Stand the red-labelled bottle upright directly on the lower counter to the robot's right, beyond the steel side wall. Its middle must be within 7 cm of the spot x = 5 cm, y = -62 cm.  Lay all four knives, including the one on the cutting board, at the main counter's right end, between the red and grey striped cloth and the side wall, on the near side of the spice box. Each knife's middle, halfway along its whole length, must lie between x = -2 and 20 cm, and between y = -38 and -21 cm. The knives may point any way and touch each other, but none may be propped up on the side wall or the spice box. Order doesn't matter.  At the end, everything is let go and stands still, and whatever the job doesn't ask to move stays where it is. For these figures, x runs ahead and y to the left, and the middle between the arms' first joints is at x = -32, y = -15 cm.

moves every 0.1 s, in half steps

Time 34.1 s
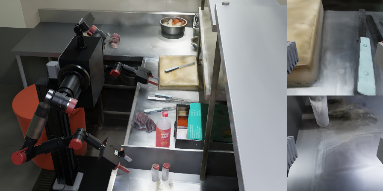C534 R483798524575565491489498401070e362774524 L526796723592539490490498401070e388781739

R513488509502496496500e514510503
R550450533503484488500e551536509
R581406562504468477500e596558516
R588374577503460468500e617560520
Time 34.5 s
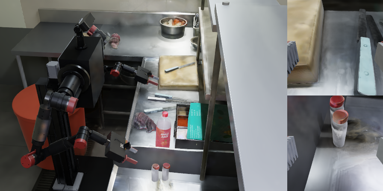C534 R492789531580560502502500400070e371780525 L526796723592539490490498401070e388781739

R572370575502462466500e613546518
R544406552500472476500e580528512
R518458520499488488500e537510504
R506488503
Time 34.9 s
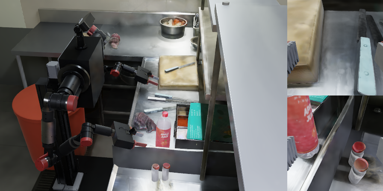C534 R502770542587545519522499402070e387786528 L526796723592539490490498401070e388781739

R502496500
hold
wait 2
R521478530503492492500e521506510
R562428592513472470500e566518531
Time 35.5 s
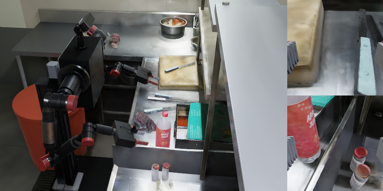C534 R506766547589539524527499404070e390787530 L526796723592539490490498401070e388781739

R582382634519460454500e593520547
R562392608516468462500e580512538
R525448548508486483500e540504516
R505488510
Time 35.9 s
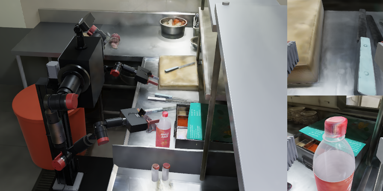C534 R516750565588517543544500410070e403790536 L526796723592539490490498401070e388781739

hold
hold
hold
R511500505500500500493
R521502512500500500493
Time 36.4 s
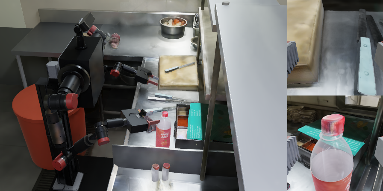C534 R517750565589518543543500410066e404790536 L526796723592539490490498401070e388781739

R526500513500500500488
R526500513500500500491
R523502512500500500495
R521502510
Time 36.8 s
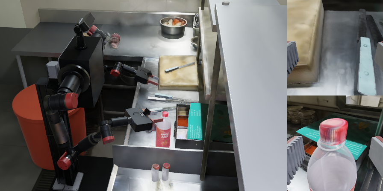C534 R522751568589518543543500410056e409790539 L526796723592539490490498401070e388781739

R521500510
R519500510
R517502510
R517502508
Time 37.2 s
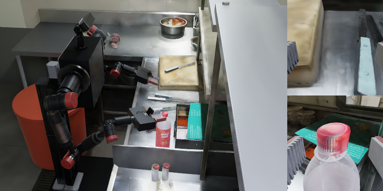C534 R526751570589518543543501410056e412790540 L526796723592539490490498401070e388781739

R517500508
R515500507
R513500507
R511502505
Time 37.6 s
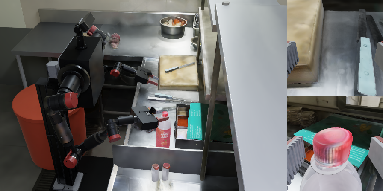C534 R529752571589518543543501410056e415790541 L526796723592539490490498401070e388781739

R509500505
R509500505
R506500503
R506500501
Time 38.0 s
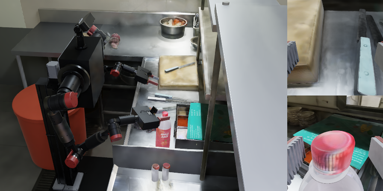C534 R531752572589518543543501410056e416790542 L526796723592539490490498401070e388781739

R506500503
R506500503
R502500502500500500493
R500500500500500498493
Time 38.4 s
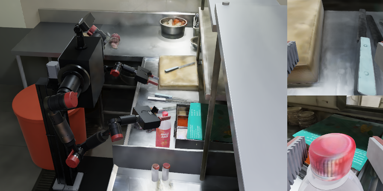C534 R532751572589518543543500410051e417790542 L526796723592539490490498401070e388781739

R500500500500500498486
R500500500500500500486
R500500500500500502486
R500500500500500500486
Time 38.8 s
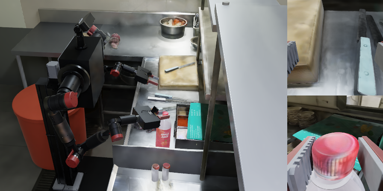C534 R532752572589518543543500410033e417790542 L526796723592539490490498401070e388781739

R500500500500500498486
R500500500500500500486
R500500500500500500493
R500500500500500500493
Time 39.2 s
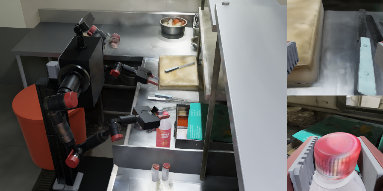C534 R532752572589518543543500410031e417790543 L526796723592539490490498401070e388781739

R496490500500500500493
R492478501
R494482501
R498492500
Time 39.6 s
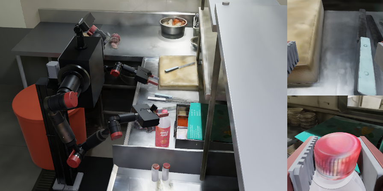C534 R530749573588518543544500410031e418789542 L526796723592539490490498401070e388781739

hold
hold
hold
R500492498e510498497
R500468496502496500490e533494485
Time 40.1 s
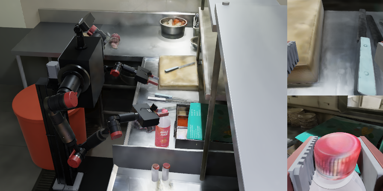C534 R530747573588518544544500410031e421789541 L526796723592539490490498401070e388781739

R499438490504494500490e565484467
R494412485504492498490e590472452
R486396479502492498490e605458443
R477390472500492498490e614442438
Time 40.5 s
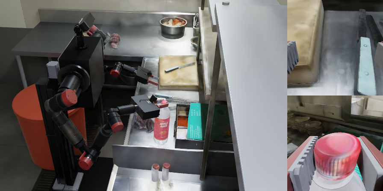C534 R528729570586517549549503413031e439782532 L526796723592539490490498401070e388781739

R468392467498494498490e610428436
R460400464496498498490e602418437
R458412460494502499490e587416443
R462430462496506498490e567422453
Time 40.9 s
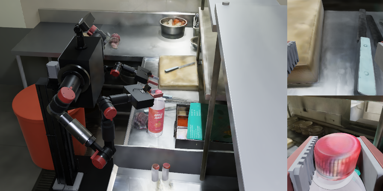C534 R520709562585518549550502413031e459766520 L526796723592539490490498401070e388781739

R469450469496506498490e545438465
R480470480e526460477
R493488493e509484491
hold
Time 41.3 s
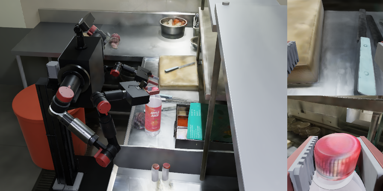C534 R517704558586518547548500412031e464759515 L526796723592539490490498401070e388781739

hold
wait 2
R499508490e491506493
R498528464498496504490e467522473
R493548432499490510490e436536448
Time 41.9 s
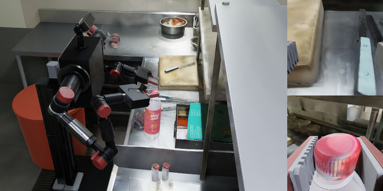C534 R516708553584520550551500414031e458762511 L526796723592539490490498401070e388781739

R480556406501488510490e406542431
R466550389500490504490e386540425
R456536384502492500490e378528428
R453518392504494496490e387514435
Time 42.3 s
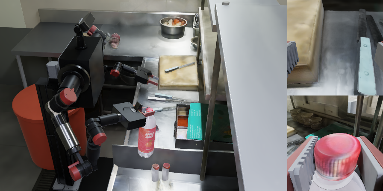C534 R510716533580521556557502418031e439769498 L526796723592539490490498401070e388781739

R457502412501496494490e408502449
R470496447502498496490e442496468
R488496479e477498488
R498502496
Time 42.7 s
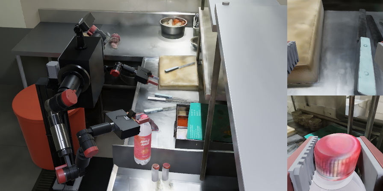C534 R504716521580518557558500418031e426768491 L526796723592539490490498401070e388781739

hold
hold
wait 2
R502508498e496504504
R503528490498498500490e487516513
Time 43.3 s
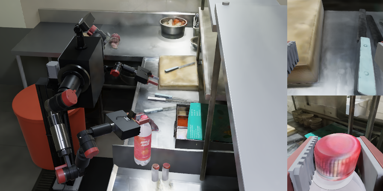C534 R504717521580518558559500419031e425770492 L526796723592539490490498401070e388781739

R504558479500496500490e475530529
R501584472502494500490e460542542
R495606468e449544550
R487618469e441542554
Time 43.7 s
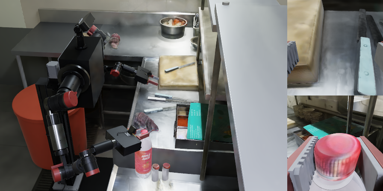C534 R503736515578517560561499421031e416777501 L526796723592539490490498401070e388781739

R477620472e439536553
R471610477e442528546
R474588483e454518537
R481554492e472510521
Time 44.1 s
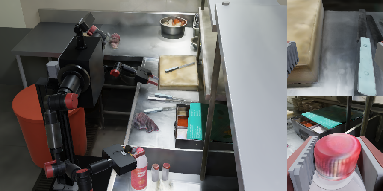C534 R498756510578518560561500421031e406783510 L526796723592539490490498401070e388781739

R492522497e491504507
R498504500
R500500500
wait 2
R500506500
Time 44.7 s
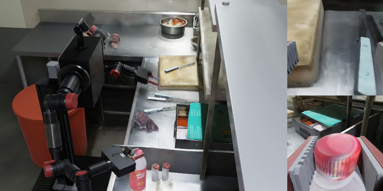C534 R498758510578518560561500421031e404783511 L526796723592539490490498401070e388781739

R500512500
R500512500
R500512500
R500512500
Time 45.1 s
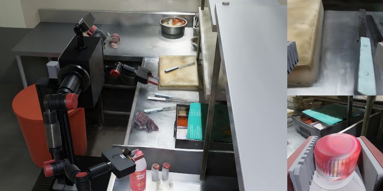C534 R498760510578517560561500421031e404784512 L526796723592539490490498401070e388781739

R500510500
R500508500
R500506500
R500506500
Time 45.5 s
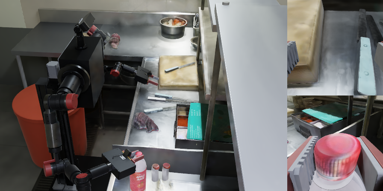C534 R498762510578517561561500421031e404784513 L526796723592539490490498401070e388781739

R500502500500500500525
R500500500500500500525
R500500500500500500518
R500500500500500500505
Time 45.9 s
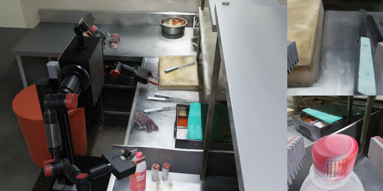C534 R498762510578518561561500421055e403784513 L526796723592539490490498401070e388781739

hold
hold
hold
R496490496500500500514
R491480493500500500514
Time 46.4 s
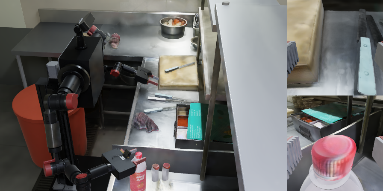C534 R497761510578517560561500421065e403784513 L526796723592539490490498401070e388781739

R493484495500500500507
R498494498
hold
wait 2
R469492473e486490479
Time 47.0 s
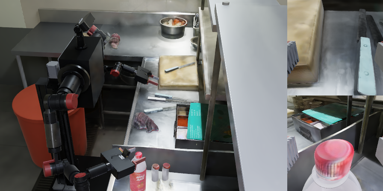C534 R495760508578517560561500421069e402783511 L526796723592539490490498401070e388781739

R410468427e458472448
R399460420e454466442
R448478461e477482470
R489496493
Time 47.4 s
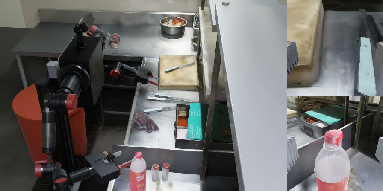C534 R481753497578517560561499421069e396779503 L526796723592539490490498401070e388781739

hold
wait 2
L505500508502498500500e506504499
L521504526506494501500e524512496
L541506548511488505500e552524493
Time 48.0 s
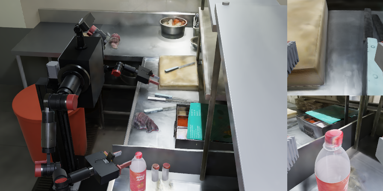C534 R481753497578517560561500421069e396779503 L529797727591540494493501400070e392783738

L558504574513480507500e577532488
L568496595513474509500e597534484
L572488611513470511500e615532482
L569480622509464513500e629524481
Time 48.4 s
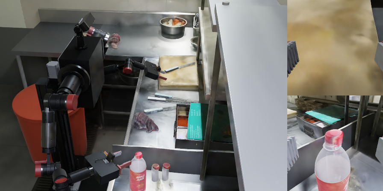C534 R481753497578517560561500421069e396779503 L542796749586547517513511402070e413789735

L561472622503462514500e639514480
L548466614495462515500e640500477
L534464599490462515500e638488476
L524464580483466514500e632476476
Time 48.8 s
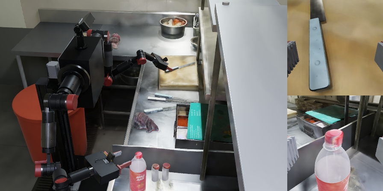C534 R481753497578517560561500421069e396779503 L551791772572558537539511408070e441788730

L514466559479470512500e619468480
L508472539479476512500e603464483
L504476524481482510500e583464485
L503482510483488506500e561470488
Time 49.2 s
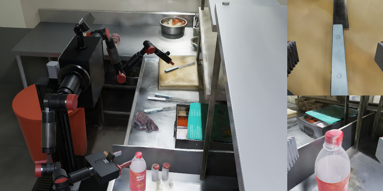C534 R481753497578517560561500421069e396779503 L552786780560570539553502415070e461782727

L502490502490494503500e535482492
L500496500e514492499
hold
hold
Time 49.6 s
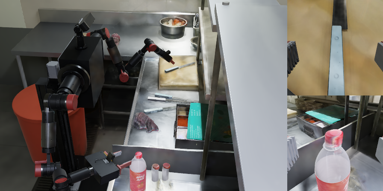C534 R481753497578517560561500421069e396779503 L552785779559571538554499416070e465780726

hold
hold
L504510504495500507473
L511522505491500513473
L513522507491500513482
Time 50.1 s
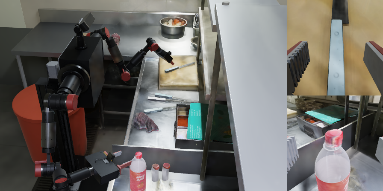C534 R481753497578517560561500421069e396779503 L553789780555576535554500416048e468778728

L511522507491502513494
L509516507493502511500
L509516507493500511500
L511522507493500513500
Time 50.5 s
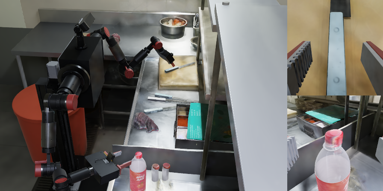C534 R481753497578517560561500421069e396779503 L555793781547583530553500415045e473775731

L513524507491502513500
L511522507491502513500
L509516507493500511500
L509516505495500511500
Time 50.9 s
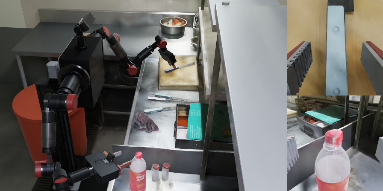C534 R481753497578517560561500421069e396779503 L557798782540589524552500415044e477771735

L509516505493500511500
L509514505493500509500
L509514505495500507500
L507514505495500509500
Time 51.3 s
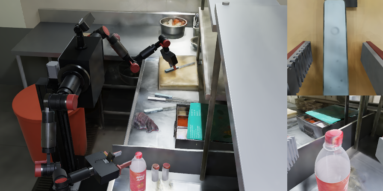C534 R481753497578517560561500421069e396779503 L559802783533592520552500415044e481767737

L505512506497500508500
L506508503497500506500
L504508502
L504506504
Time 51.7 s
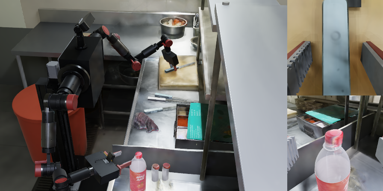C534 R481753497578517560561500421069e396779503 L560804784529594518552500415044e483765739

L504508504
L502504502498500500460
L500500500498500500460
L500500500500500500465
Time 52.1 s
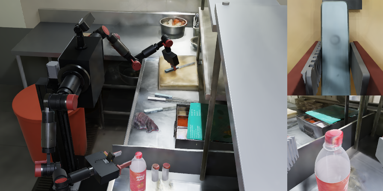C534 R481753497578517560561500421069e396779503 L560804784530594517552500415022e483764740

L500500500500500500477
L500500500500500500478
L500500500500500500478
L500500500500500500478
L498488498
L494478497
L491474495
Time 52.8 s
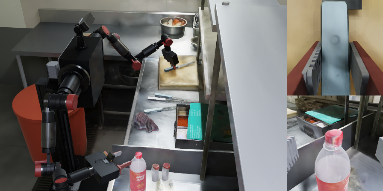C534 R481753497578517560561500421069e396779503 L559802784529594517552499415022e484764740

L496484496
L500494500
hold
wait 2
L503498488e500502496
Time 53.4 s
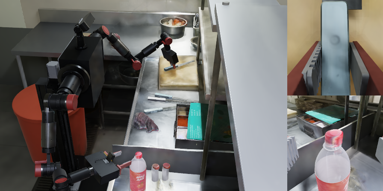C534 R481753497578517560561500421069e396779503 L559800784530594517552499415022e484764740

L513494450496506498490e499504488
L522488401492514497490e500506476
L525482353485520495490e498508464
L518476307481526496490e499510454
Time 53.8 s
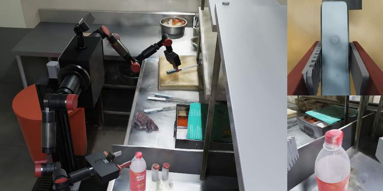C534 R481753497578517560561500421069e396779503 L564796759534594507542491410022e484765733

L502468273480532498490e496510446
L478462247476538500490e496508438
L446454232476544502490e493508432
L412448234476548502490e491506429
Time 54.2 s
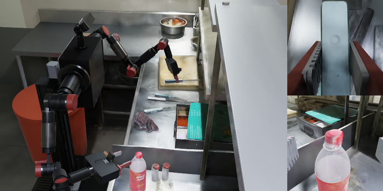C534 R481753497578517560561500421069e396779503 L556787704532593481515475404022e483766720

L379442247478552504490e486504427
L354438274481554506490e486500427
L337438310485554506490e485496429
L333442348488552503490e483494433
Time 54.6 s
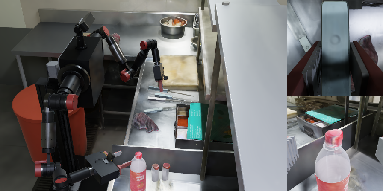C534 R481753497578517560561500421069e396779503 L525773659516590459479462410022e480766706

L341446384492548501490e484492439
L361454418494542501490e484490447
L386464446496534498490e485492457
L416476467498524498490e489494469
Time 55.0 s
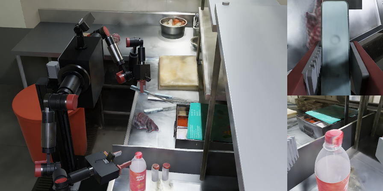C534 R481753497578517560561500421069e396779503 L497765643503588453455459421022e477764695

L452486483498514498490e492496481
L483494496e497498492
hold
hold
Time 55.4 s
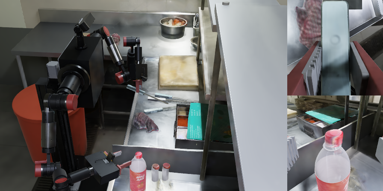C534 R481753497578517560561500421069e396779503 L493763642502588452451459423022e476764693

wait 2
L499502492500498502490e500500498
L499510470501496506490e493502493
L500522440499492510490e487506487
L497536416497486512490e480508484
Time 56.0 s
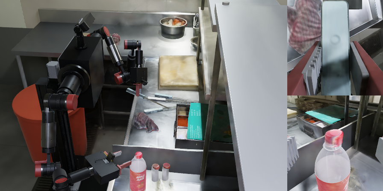C534 R481753497578517560561500421069e396779503 L493767633499587452458456421022e474765691

L497550398499484512490e474510481
L496564386501482510490e469508475
L496574382501482508490e467508473
L494582382500482502490e465508473
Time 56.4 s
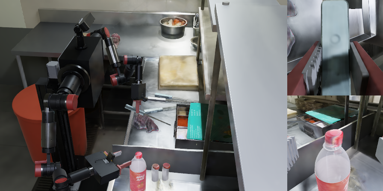C534 R481753497578517560561500421069e396779503 L492781609500588452472454416022e468766686

L490586388500484498490e465508473
L487588399499488494490e465506473
L486582409501490490490e467502475
L486570423499494488490e471500477
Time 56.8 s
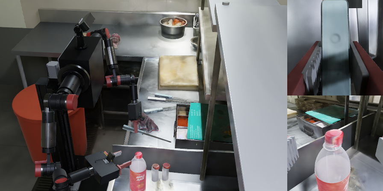C534 R481753497578517560561500421069e396779503 L490799588509587452477455413022e461767681

L486554439497498490490e476500482
L487542455499498492490e482500486
L491522473e491498491
L497506490e496500496
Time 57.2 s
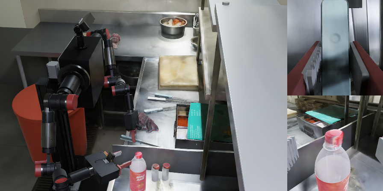C534 R481753497578517560561500421069e396779503 L488807580513587452476456413022e458767679

hold
hold
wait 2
L504512500
L506524497
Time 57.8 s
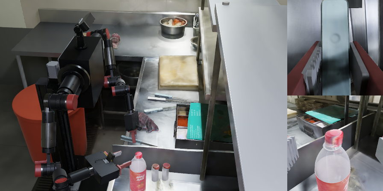C534 R481753497578517560561500421069e396779503 L488808579514586452476455414022e457767679

L508526497
L508524499e473508495
L506516499e469508491
L500510498
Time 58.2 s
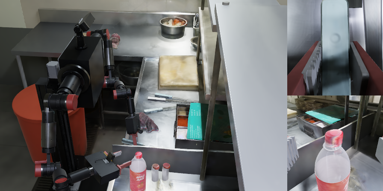C534 R481753497578517560561500421069e396779503 L489813580513587452477456413022e454769678

L500504498500500500514
L500500500500500498512
L500500500500500500509
hold
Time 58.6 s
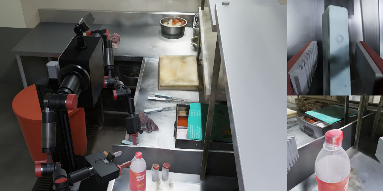C534 R481753497578517560561500421069e396779503 L490813579514587452476456413033e454769678

hold
hold
L499490506
L497480510
L495476513
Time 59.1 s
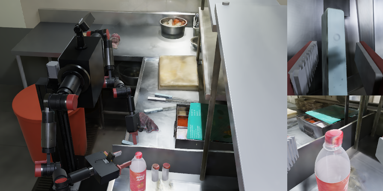C534 R481753497578517560561500421069e396779503 L490810580514586452476455414033e454769678

L495476515
L495476515500500500518e484506498
L495478515500500500518e481506496
L495480511500500500510
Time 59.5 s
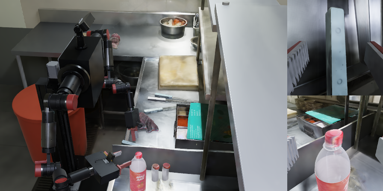C534 R481753497578517560561500421069e396779503 L489805583514586452476456414051e452770678

L498490504
hold
hold
hold
L516492516500496500500e505502506
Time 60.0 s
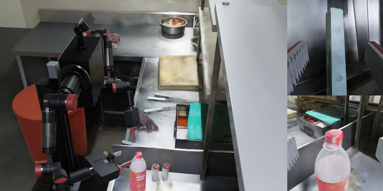C534 R481753497578517560561500421069e396779503 L489804584514586452476455414051e452770679

L560470558504484496500e518504514
L606442608507470493500e532502521
L626424646507460493500e541498526
L617418659505456493500e543498528
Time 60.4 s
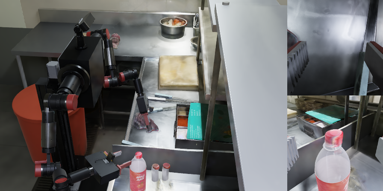C534 R481753497578517560561500421069e396779503 L510791608528588460495460408051e458770682

L591428643506460495500e539496524
L554454595504474498500e526496515
L520482538500490498500e509500507
L503496506
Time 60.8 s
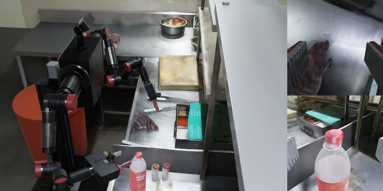C534 R481753497578517560561500421069e396779503 L520783625536587467509461408051e463769685

hold
hold
hold
L503534550514494503500e498514516
L503596663545482505500e488542556
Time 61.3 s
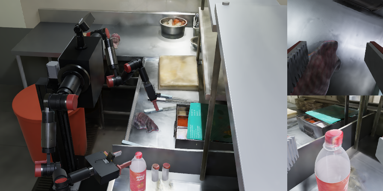C534 R481753497578517560561500421069e396779503 L520789634536590476513470405051e462771688

L491626746565472507500e475560587
L481592705553476507500e476548575
L487536590523490504500e489520533
L496506517
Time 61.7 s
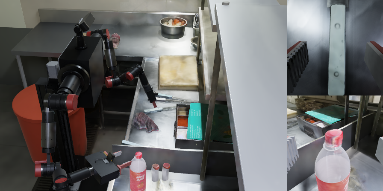C534 R481753497578517560561500421069e396779503 L518805666533594508526500403051e458780700

hold
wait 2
L506512499500500500492
L510522501500502500492
L508526503
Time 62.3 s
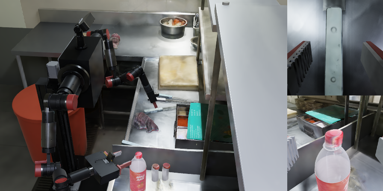C534 R481753497578517560561500421069e396779503 L520806666534594507525499403045e458780701

L508526503
L506520501502502500500
L506518501
L508518503
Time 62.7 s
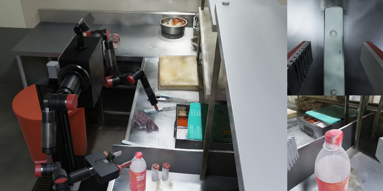C534 R481753497578517560561500421069e396779503 L521811666534594508524499403044e458781703

L508518501500502500500
L506516501
L504516502
L504514502
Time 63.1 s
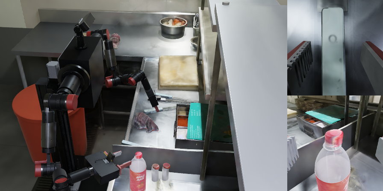C534 R481753497578517560561500421069e396779503 L522814666534594508523499403044e457782705

L504512502500502500500
L504508502
L502508502
L502510500
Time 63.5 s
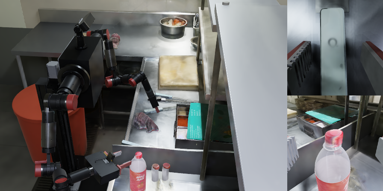C534 R481753497578517560561500421069e396779503 L523816667534594507522499403044e457782706

L502506500
L500500500498500500460
L500500500498500500460
L500500500500500500465
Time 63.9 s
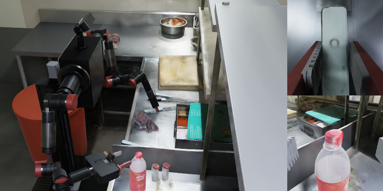C534 R481753497578517560561500421069e396779503 L523817667534594507522499403022e457782706

L500500500500500500477
L500500500500500500478
L500500500500500500478
hold
L496488500
L492478499
L492474497
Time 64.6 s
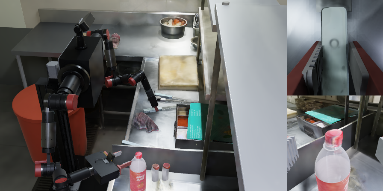C534 R481753497578517560561500421069e396779503 L522815667533594507522499403022e457782706

L496484496
L500496500
hold
hold
L503476490e510490485
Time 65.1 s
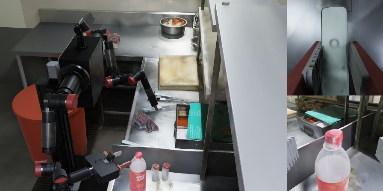C534 R481753497578517560561500421069e396779503 L521813667533594507522499403022e458780703

L509420471498502500490e536466456
L509358451494508499490e559438426
L500326444494512499490e563416413
L487340453496512498490e554414420
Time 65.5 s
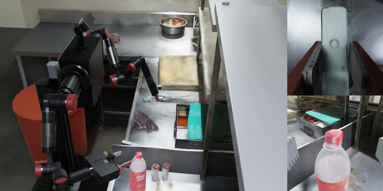C534 R481753497578517560561500421069e396779503 L522784658534594502516497401022e468769691

L485392469496510498490e533440448
L493456487e512476481
L500492498
hold
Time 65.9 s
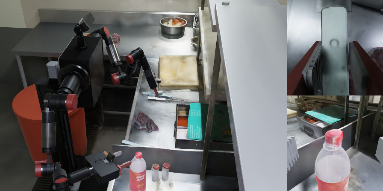C534 R481753497578517560561500421069e396779503 L521774655535594499513495401022e471762685

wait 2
L491506469498510498490e494502497
L460520390490536499490e481508488
L408536309478562502490e466514481
L350540278473574507490e458516478
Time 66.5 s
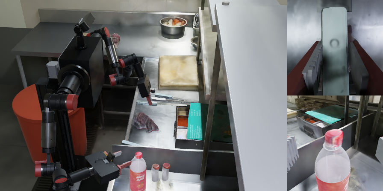C534 R481753497578517560561500421069e396779503 L511778633533593483488487402022e468764683

L327534309473568513490e458514478
L369520381481544512490e470508485
L443508456493516507490e489502493
L489502493
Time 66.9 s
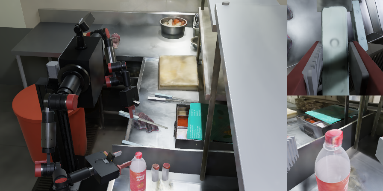C534 R481753497578517560561500421069e396779503 L485783606516591462458472414022e462766680

hold
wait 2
L501508492e498500498
L505534471500496502490e494502497
L507566451500492504490e489502495
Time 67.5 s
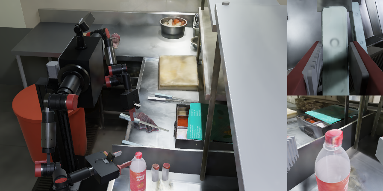C534 R481753497578517560561500421069e396779503 L486788601516591463460472413022e461766680

L508588443502492504490e487504495
L507594447502494504490e485504493
L504584459502496504490e487504495
L501556476e492502497
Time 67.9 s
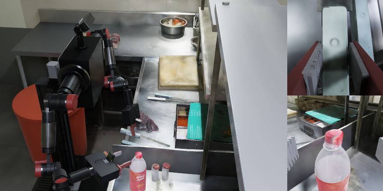C534 R481753497578517560561500421069e396779503 L487806592515593465464473411022e459767679

L499520490e496502500
hold
hold
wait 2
L504512500
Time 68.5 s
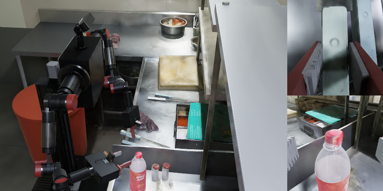C534 R481753497578517560561500421069e396779503 L487808591515592465464472411022e458767679

L508524497
L508526497
L508524499e475510495
L506516499e469508491
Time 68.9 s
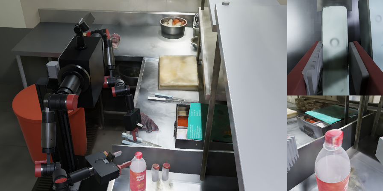C534 R481753497578517560561500421069e396779503 L489813591515593466464473411022e456768679

L500510498
L500504500498498500514
L500500500500498500512
L500502500500500500509
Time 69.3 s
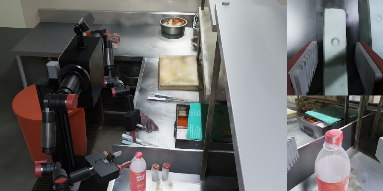C534 R481753497578517560561500421069e396779503 L489813590516592465465472411033e454769678

hold
hold
hold
L498488504
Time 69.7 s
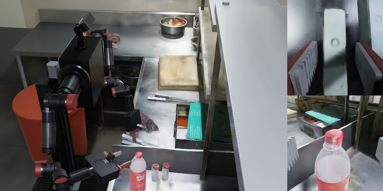C534 R481753497578517560561500421069e396779503 L489813590516592465465472411033e454769678

L497476508
L497474508
L495476511e489500493
L497486506e489500495
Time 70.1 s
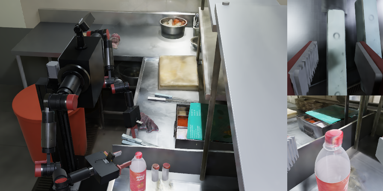C534 R481753497578517560561500421069e396779503 L489808592516592465465472411033e453769678

Re500500498 L498496500500500502518e508498501
L498488504500500500518
L497476506500500498510
L497478508
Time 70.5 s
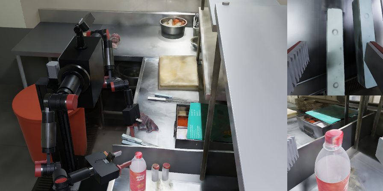C534 R481753497578517560561500421069e396779503 L488805593515592465465472411051e454769678

L498490504
hold
hold
hold
L522488518e508498503
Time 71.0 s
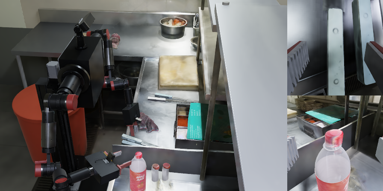C534 R481753497578517560561500421069e396779503 L488804593515592464465471411051e454769678

L573454563505500493500e530494513
L620418614509498487500e550488521
L634398643508494483500e559486528
L611404641507494485500e555484526
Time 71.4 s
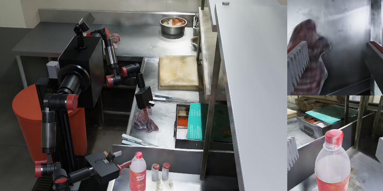C534 R481753497578517560561500421069e396779503 L511787618525592470464480409051e463766682

L568434597503496492500e536488518
L526472539e515494507
L505494506
hold
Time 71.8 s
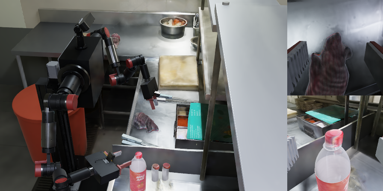C534 R481753497578517560561500421069e396779503 L518781627528592471465481408051e467766685

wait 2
L506514517e497512514
L525548566496498502500e489540547
L544586630494494503500e473570591
L550604692498490498500e457584625
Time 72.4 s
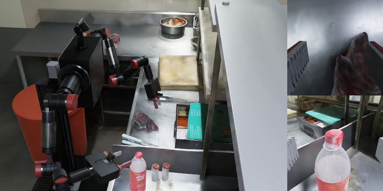C534 R481753497578517560561500421069e396779503 L524793646529591469467479408051e463775698

L545596741505488489500e439582649
L534570766512488479500e428566656
L518536753519492474500e425544647
L505508707522496478500e440522617
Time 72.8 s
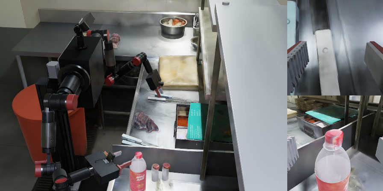C534 R481753497578517560561500421069e396779503 L530805694542588479471491405051e451787725

L499494627516498484500e463508572
L499496548507500493500e485502528
L499500508
hold
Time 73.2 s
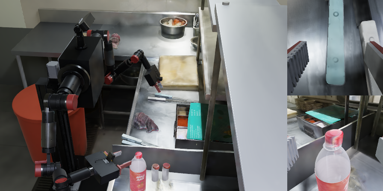C534 R481753497578517560561500421069e396779503 L531804709548586485471500404051e447788734

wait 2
L504512500501500508492
L506524497504500516492
L508526497506502515500
L506526499506502515500
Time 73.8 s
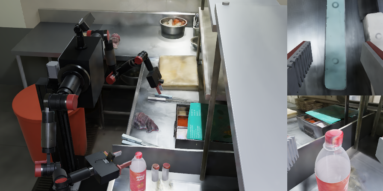C534 R481753497578517560561500421069e396779503 L531809709539591487470500405044e451787733

L504518500503500512500
L504514500503500510500
L504516500503502510500
L504518500503502512500
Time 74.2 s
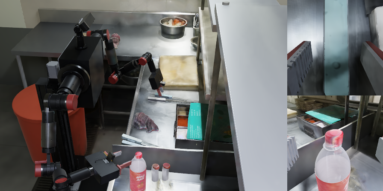C534 R481753497578517560561500421069e396779503 L532812709533594489469500405044e455785733

L504516498503500510500
L504514498503500508500
L504514500503500508500
L504512500503500508500
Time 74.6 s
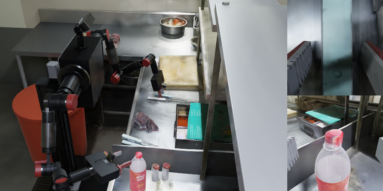C534 R481753497578517560561500421069e396779503 L533816709525596492469500405044e459784732

L502506500
L502506500
L502508498
L500506500
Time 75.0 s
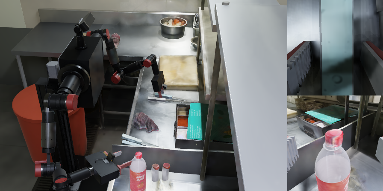C534 R481753497578517560561500421069e396779503 L533817709524597492469500405044e460783732

L500502500500500502460
L500500500500500502460
L500500500500500500465
L500500500500500500477
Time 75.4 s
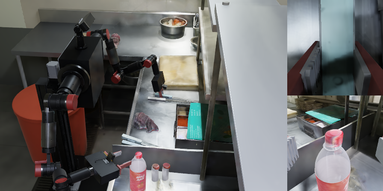C534 R481753497578517560561500421069e396779503 L533818709523597492469500405024e460783732

L500500500500500500477
L500500500500500500477
L498488500
L494476503
L494472503
L498484500
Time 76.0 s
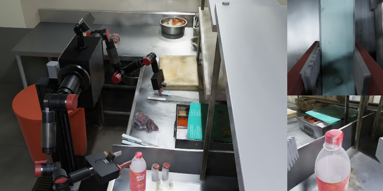C534 R481753497578517560561500421069e396779503 L532814709523597492469500405023e461783731

L500496500
hold
hold
L503482488e511494489
L504436459496500500490e542478463
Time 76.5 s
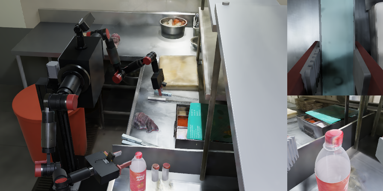C534 R481753497578517560561500421069e396779503 L532810707522597492469499405023e464781728

L503388431494502501490e570458434
L498362426e582440421
L491368437500504498490e573436426
L490408461e547452449
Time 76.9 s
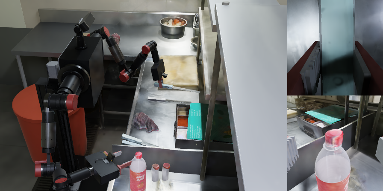C534 R481753497578517560561500421069e396779503 L531785694522597489467497406023e477771715

L496462484e518480480
L500492498
hold
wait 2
L489498475498506502490e499498492
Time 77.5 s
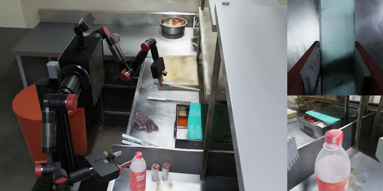C534 R481753497578517560561500421069e396779503 L530782692522597489466497406023e480768712

L455488416492522505490e499496474
L409478359489542509490e497492454
L369472341489554511490e494488442
L353470362493556511490e492486441
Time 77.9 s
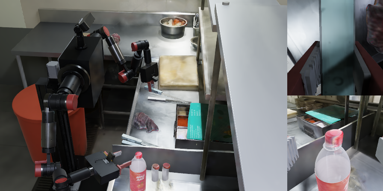C534 R481753497578517560561500421069e396779503 L513778668513597478444489418023e479767705

L367474403499550508490e492486446
L414482447500532504490e494490464
L466492481500512500490e499496486
L494498497
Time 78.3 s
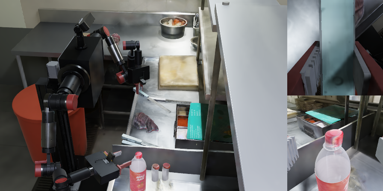C534 R481753497578517560561500421069e396779503 L494774654503597476426486434023e478765697

hold
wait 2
L495510486500496504490e493504495
L480532448499486510490e474514481
L464558401495476515490e448524461
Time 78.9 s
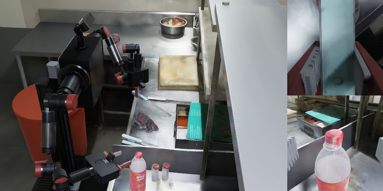C534 R481753497578517560561500421069e396779503 L491779647501597475432482428023e474767694

L450576368495468515490e426528449
L443582355497464510490e416524442
L439576356496466504490e411516441
L444558371494470499490e418508448
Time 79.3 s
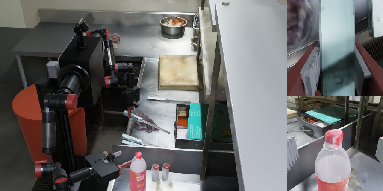C534 R481753497578517560561500421069e396779503 L480795617502596473454477414023e458771683

L455538398493478495490e436502460
L473520436496488496490e461498476
L490506477e485498490
L498500496
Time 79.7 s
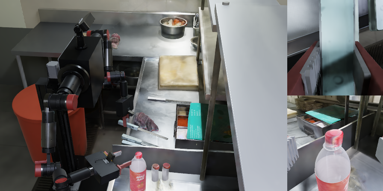C534 R481753497578517560561500421069e396779503 L474799606505596471461475411023e450771678

hold
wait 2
L506512499502500498490
L510522499504500498490
L510526499506500497490
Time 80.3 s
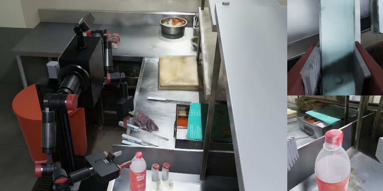C534 R481753497578517560561500421069e396779503 L475801605506596472461476411023e450771679

L510526497
L512526497504500498490
L506516499
L506516499504502498490
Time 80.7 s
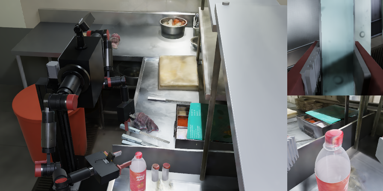C534 R481753497578517560561500421069e396779503 L477806605508597475460480410023e450771679

L510522497506502497490e491498493
L512526497e487498491
L508524497504498500490
L510524499506498497490
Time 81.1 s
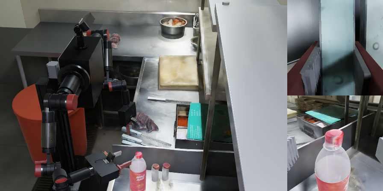C534 R481753497578517560561500421069e396779503 L479811605509597479460484410023e449771678

L506516497
L504508498
L504508500
L502506500500500500514
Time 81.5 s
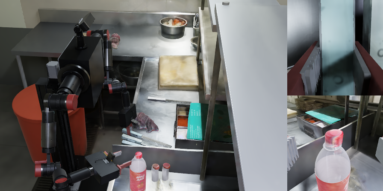C534 R481753497578517560561500421069e396779503 L480813604510597480460485410025e450771678

L500502500500500500511
L500500500500500500507
hold
hold
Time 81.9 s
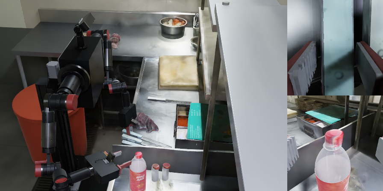C534 R481753497578517560561500421069e396779503 L480813604510597480460485410034e450771678

hold
Re500500498 Le502500500
L498488502
L499476506
Re500500498 L498484504e508496499
L498484502
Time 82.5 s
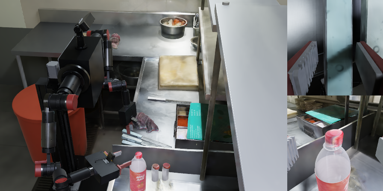C534 R481753497578517560561500421069e396779503 L480810605510597480460485409034e450770678

L498476502
L499472506492500503518
L497472508485502508518
L497478512485500508510
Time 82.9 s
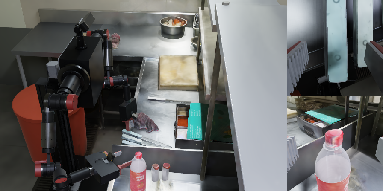C534 R481753497578517560561500421069e396779503 L480804606508596472460478411051e451771679

L499490508492500505500
hold
hold
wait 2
L530472515498496496500e514494503
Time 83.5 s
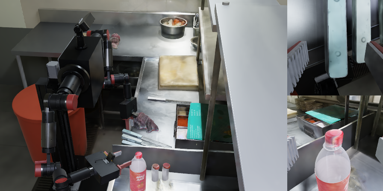C534 R481753497578517560561500421069e396779503 L481802607506595470461475412051e452772681

L590412553495490490500e551478503
L623366584492488485500e575462502
L594386571493492487500e560466500
L540448532497496494500e528482499
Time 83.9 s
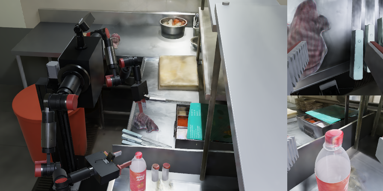C534 R481753497578517560561500421069e396779503 L500781621516593467465474410051e462767681

L509490505
hold
hold
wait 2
L517516524500498500500e500512516
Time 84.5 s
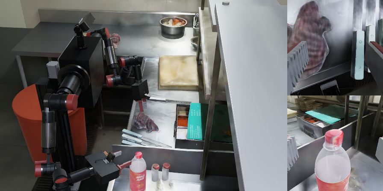C534 R481753497578517560561500421069e396779503 L500781621516593467465474410051e463766681

L556556595504490500500e498540557
L598594687512480495500e493568605
L614606764521474488500e484576638
L600586799526474483500e477564649
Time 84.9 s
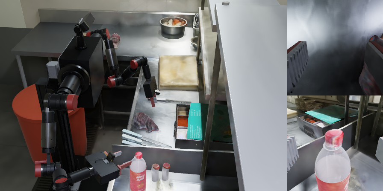C534 R481753497578517560561500421069e396779503 L521799665526594480476486404051e461779703

L569552776528478483500e475544631
L535520685521486488500e483522586
L512504573510494495500e492508535
L501502514
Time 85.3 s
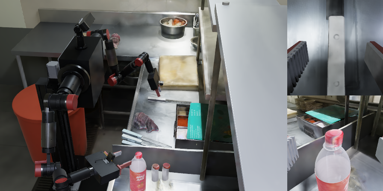C534 R481753497578517560561500421069e396779503 L528804697534594494484500401051e458784720

hold
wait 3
L504510500500500500492
L510522499500500500492
L510526499
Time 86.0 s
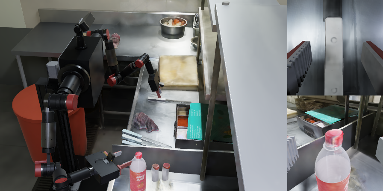C534 R481753497578517560561500421069e396779503 L529807696534594494484500401045e457785720

L510526499
L508520499
L506518499
L506518499
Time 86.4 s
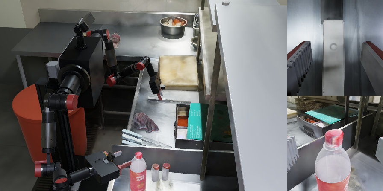C534 R481753497578517560561500421069e396779503 L531811696534594494484500401044e455785721

L506518499
L506518499
L506516499
L506514499
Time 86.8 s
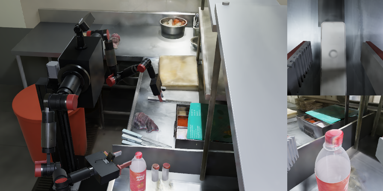C534 R481753497578517560561500421069e396779503 L532815696534594494484500401044e454786722

L506512499
L504508500
L502506500
L502508500
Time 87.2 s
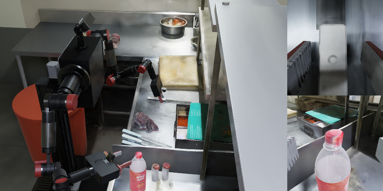C534 R481753497578517560561500421069e396779503 L533816695534594494484500401044e454786722

L502506500
L500502500500502500460
L500500500500502500460
L500500500500500500465
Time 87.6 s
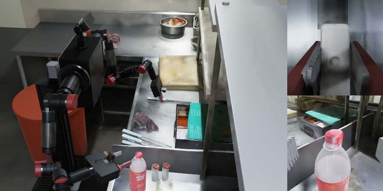C534 R481753497578517560561500421069e396779503 L533817695534594494484500401022e454786722

L500500502500500500477
L500500500500500500479
L500500500500500500479
L500500500500500500479
L496490500
L492478503
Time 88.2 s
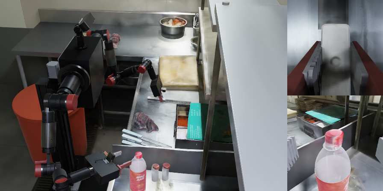C534 R481753497578517560561500421069e396779503 L532816696534594494484499401021e454786722

L492472501
L496484500
L500496500
hold
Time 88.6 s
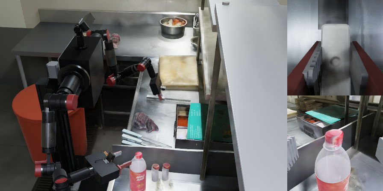C534 R481753497578517560561500421069e396779503 L531814696534594494484499401021e455785721

hold
L497490494e504498496
L490466481500502500490e514494482
L481438468e527486465
L472416459500504500490e535478452
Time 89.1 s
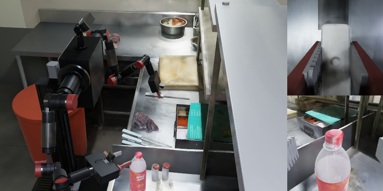C534 R481753497578517560561500421069e396779503 L528804691533594494482500402021e459783717

L463404458e540472444
L460404464498504500490e540468444
L459414472e535468448
L464432482500502498490e526472459
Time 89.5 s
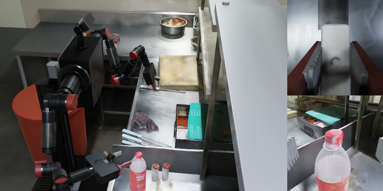C534 R481753497578517560561500421069e396779503 L519786685533594492479499402021e466777706

L477460488e516482476
L493484495e505494491
hold
hold
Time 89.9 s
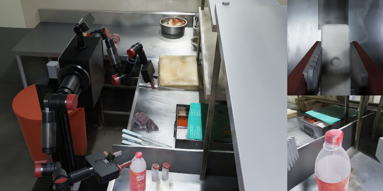C534 R481753497578517560561500421069e396779503 L518782684533594492479499402021e468775703

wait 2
L495502470500508502490e499498490
L481502393498524504490e496488460
L454500310499542506490e492474426
L419494267501550506490e488460409
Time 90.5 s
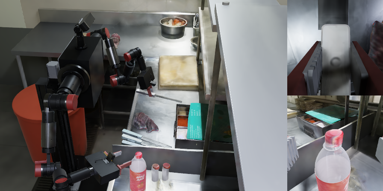C534 R481753497578517560561500421069e396779503 L513783662529595487463498407021e467772695

L396486276502550504490e486452407
L397484322502542502490e484454421
L431488393502524500490e489468451
L472494461500508500490e496486480
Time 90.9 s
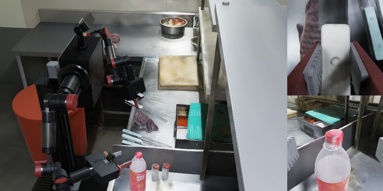C534 R481753497578517560561500421069e396779503 L493780624522596480438498422021e464764679

L495498492
hold
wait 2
L501512492500498500490e498502500
L501542472502490502490e492506501
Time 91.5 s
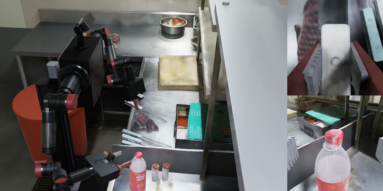C534 R481753497578517560561500421069e396779503 L493782622522596481439498421021e464764679

L501576450502482502490e486512501
L500602440502478502490e480516502
L496612446502478502490e478516502
L494600460500484500490e480516504
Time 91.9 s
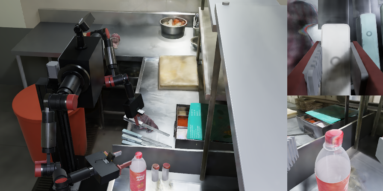C534 R481753497578517560561500421069e396779503 L493802611524596486452499412021e460766679

L494566477500490500490e486510503
L497526492e494504501
L500504498
hold
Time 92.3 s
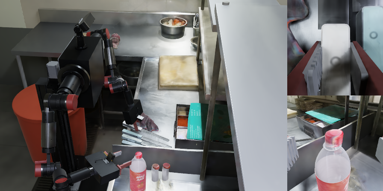C534 R481753497578517560561500421069e396779503 L492809609523596487455499410021e459768680

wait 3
L504512500
L508522499
L508526497
L508524497e473510495
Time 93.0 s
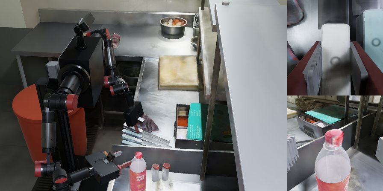C534 R481753497578517560561500421069e396779503 L494813608524596487455499411021e458768680

L506516499e467510491
L500512500
L498506498500502500514
L500500500500500500513
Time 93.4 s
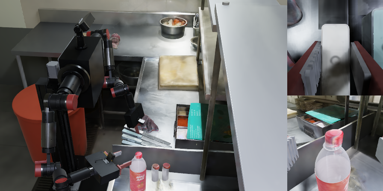C534 R481753497578517560561500421069e396779503 L494815608524596487455499411028e455769679

L500500500500500500510
hold
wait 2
L498488502
L494476503
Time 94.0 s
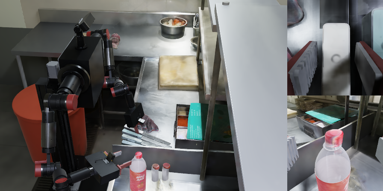C534 R481753497578517560561500421069e396779503 L494814609524596487455499411033e454769679

L492474503e481498488
L492474503e481498488
L494486503
L496486504492500503518
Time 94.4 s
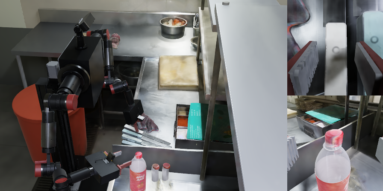C534 R481753497578517560561500421069e396779503 L493808609524596485455498411038e453769678

L495478507485500508518
L493478509485500510510
L494490505492500505500
hold
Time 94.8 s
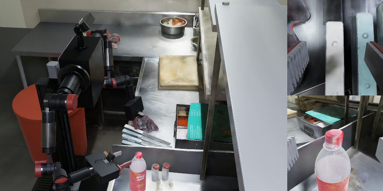C534 R481753497578517560561500421069e396779503 L492805610520595478456489411051e452771680

hold
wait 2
L507482505496500502500e510498503
L518438516489498507500e539486508
L525388528483500510500e568472511
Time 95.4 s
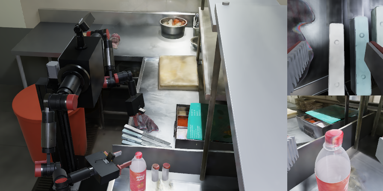C534 R481753497578517560561500421069e396779503 L494796612516595473456482412051e457769681

L524362538481506508500e582460512
L516368539482510504500e574460512
L507410529488508499500e549470509
L503462514496504498500e521488504
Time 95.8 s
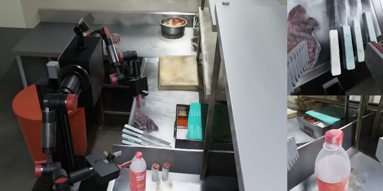C534 R481753497578517560561500421069e396779503 L497773619513591461452471417051e469763683

L500494504
hold
hold
hold
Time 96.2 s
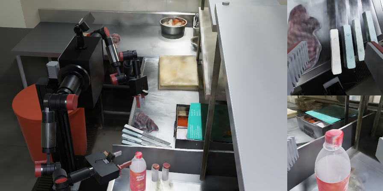C534 R481753497578517560561500421069e396779503 L497773619512592462452472417051e470762683

hold
hold
hold
hold
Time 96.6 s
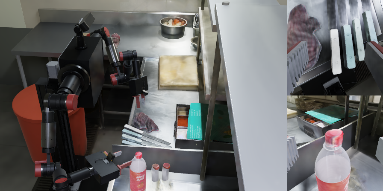C534 R481753497578517560561500421069e396779503 L497773619512592462452472417051e470762683

hold
hold
hold
hold
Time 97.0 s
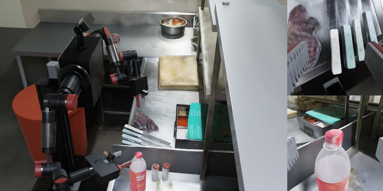C534 R481753497578517560561500421069e396779503 L497773619512592462452472417051e470762683

done
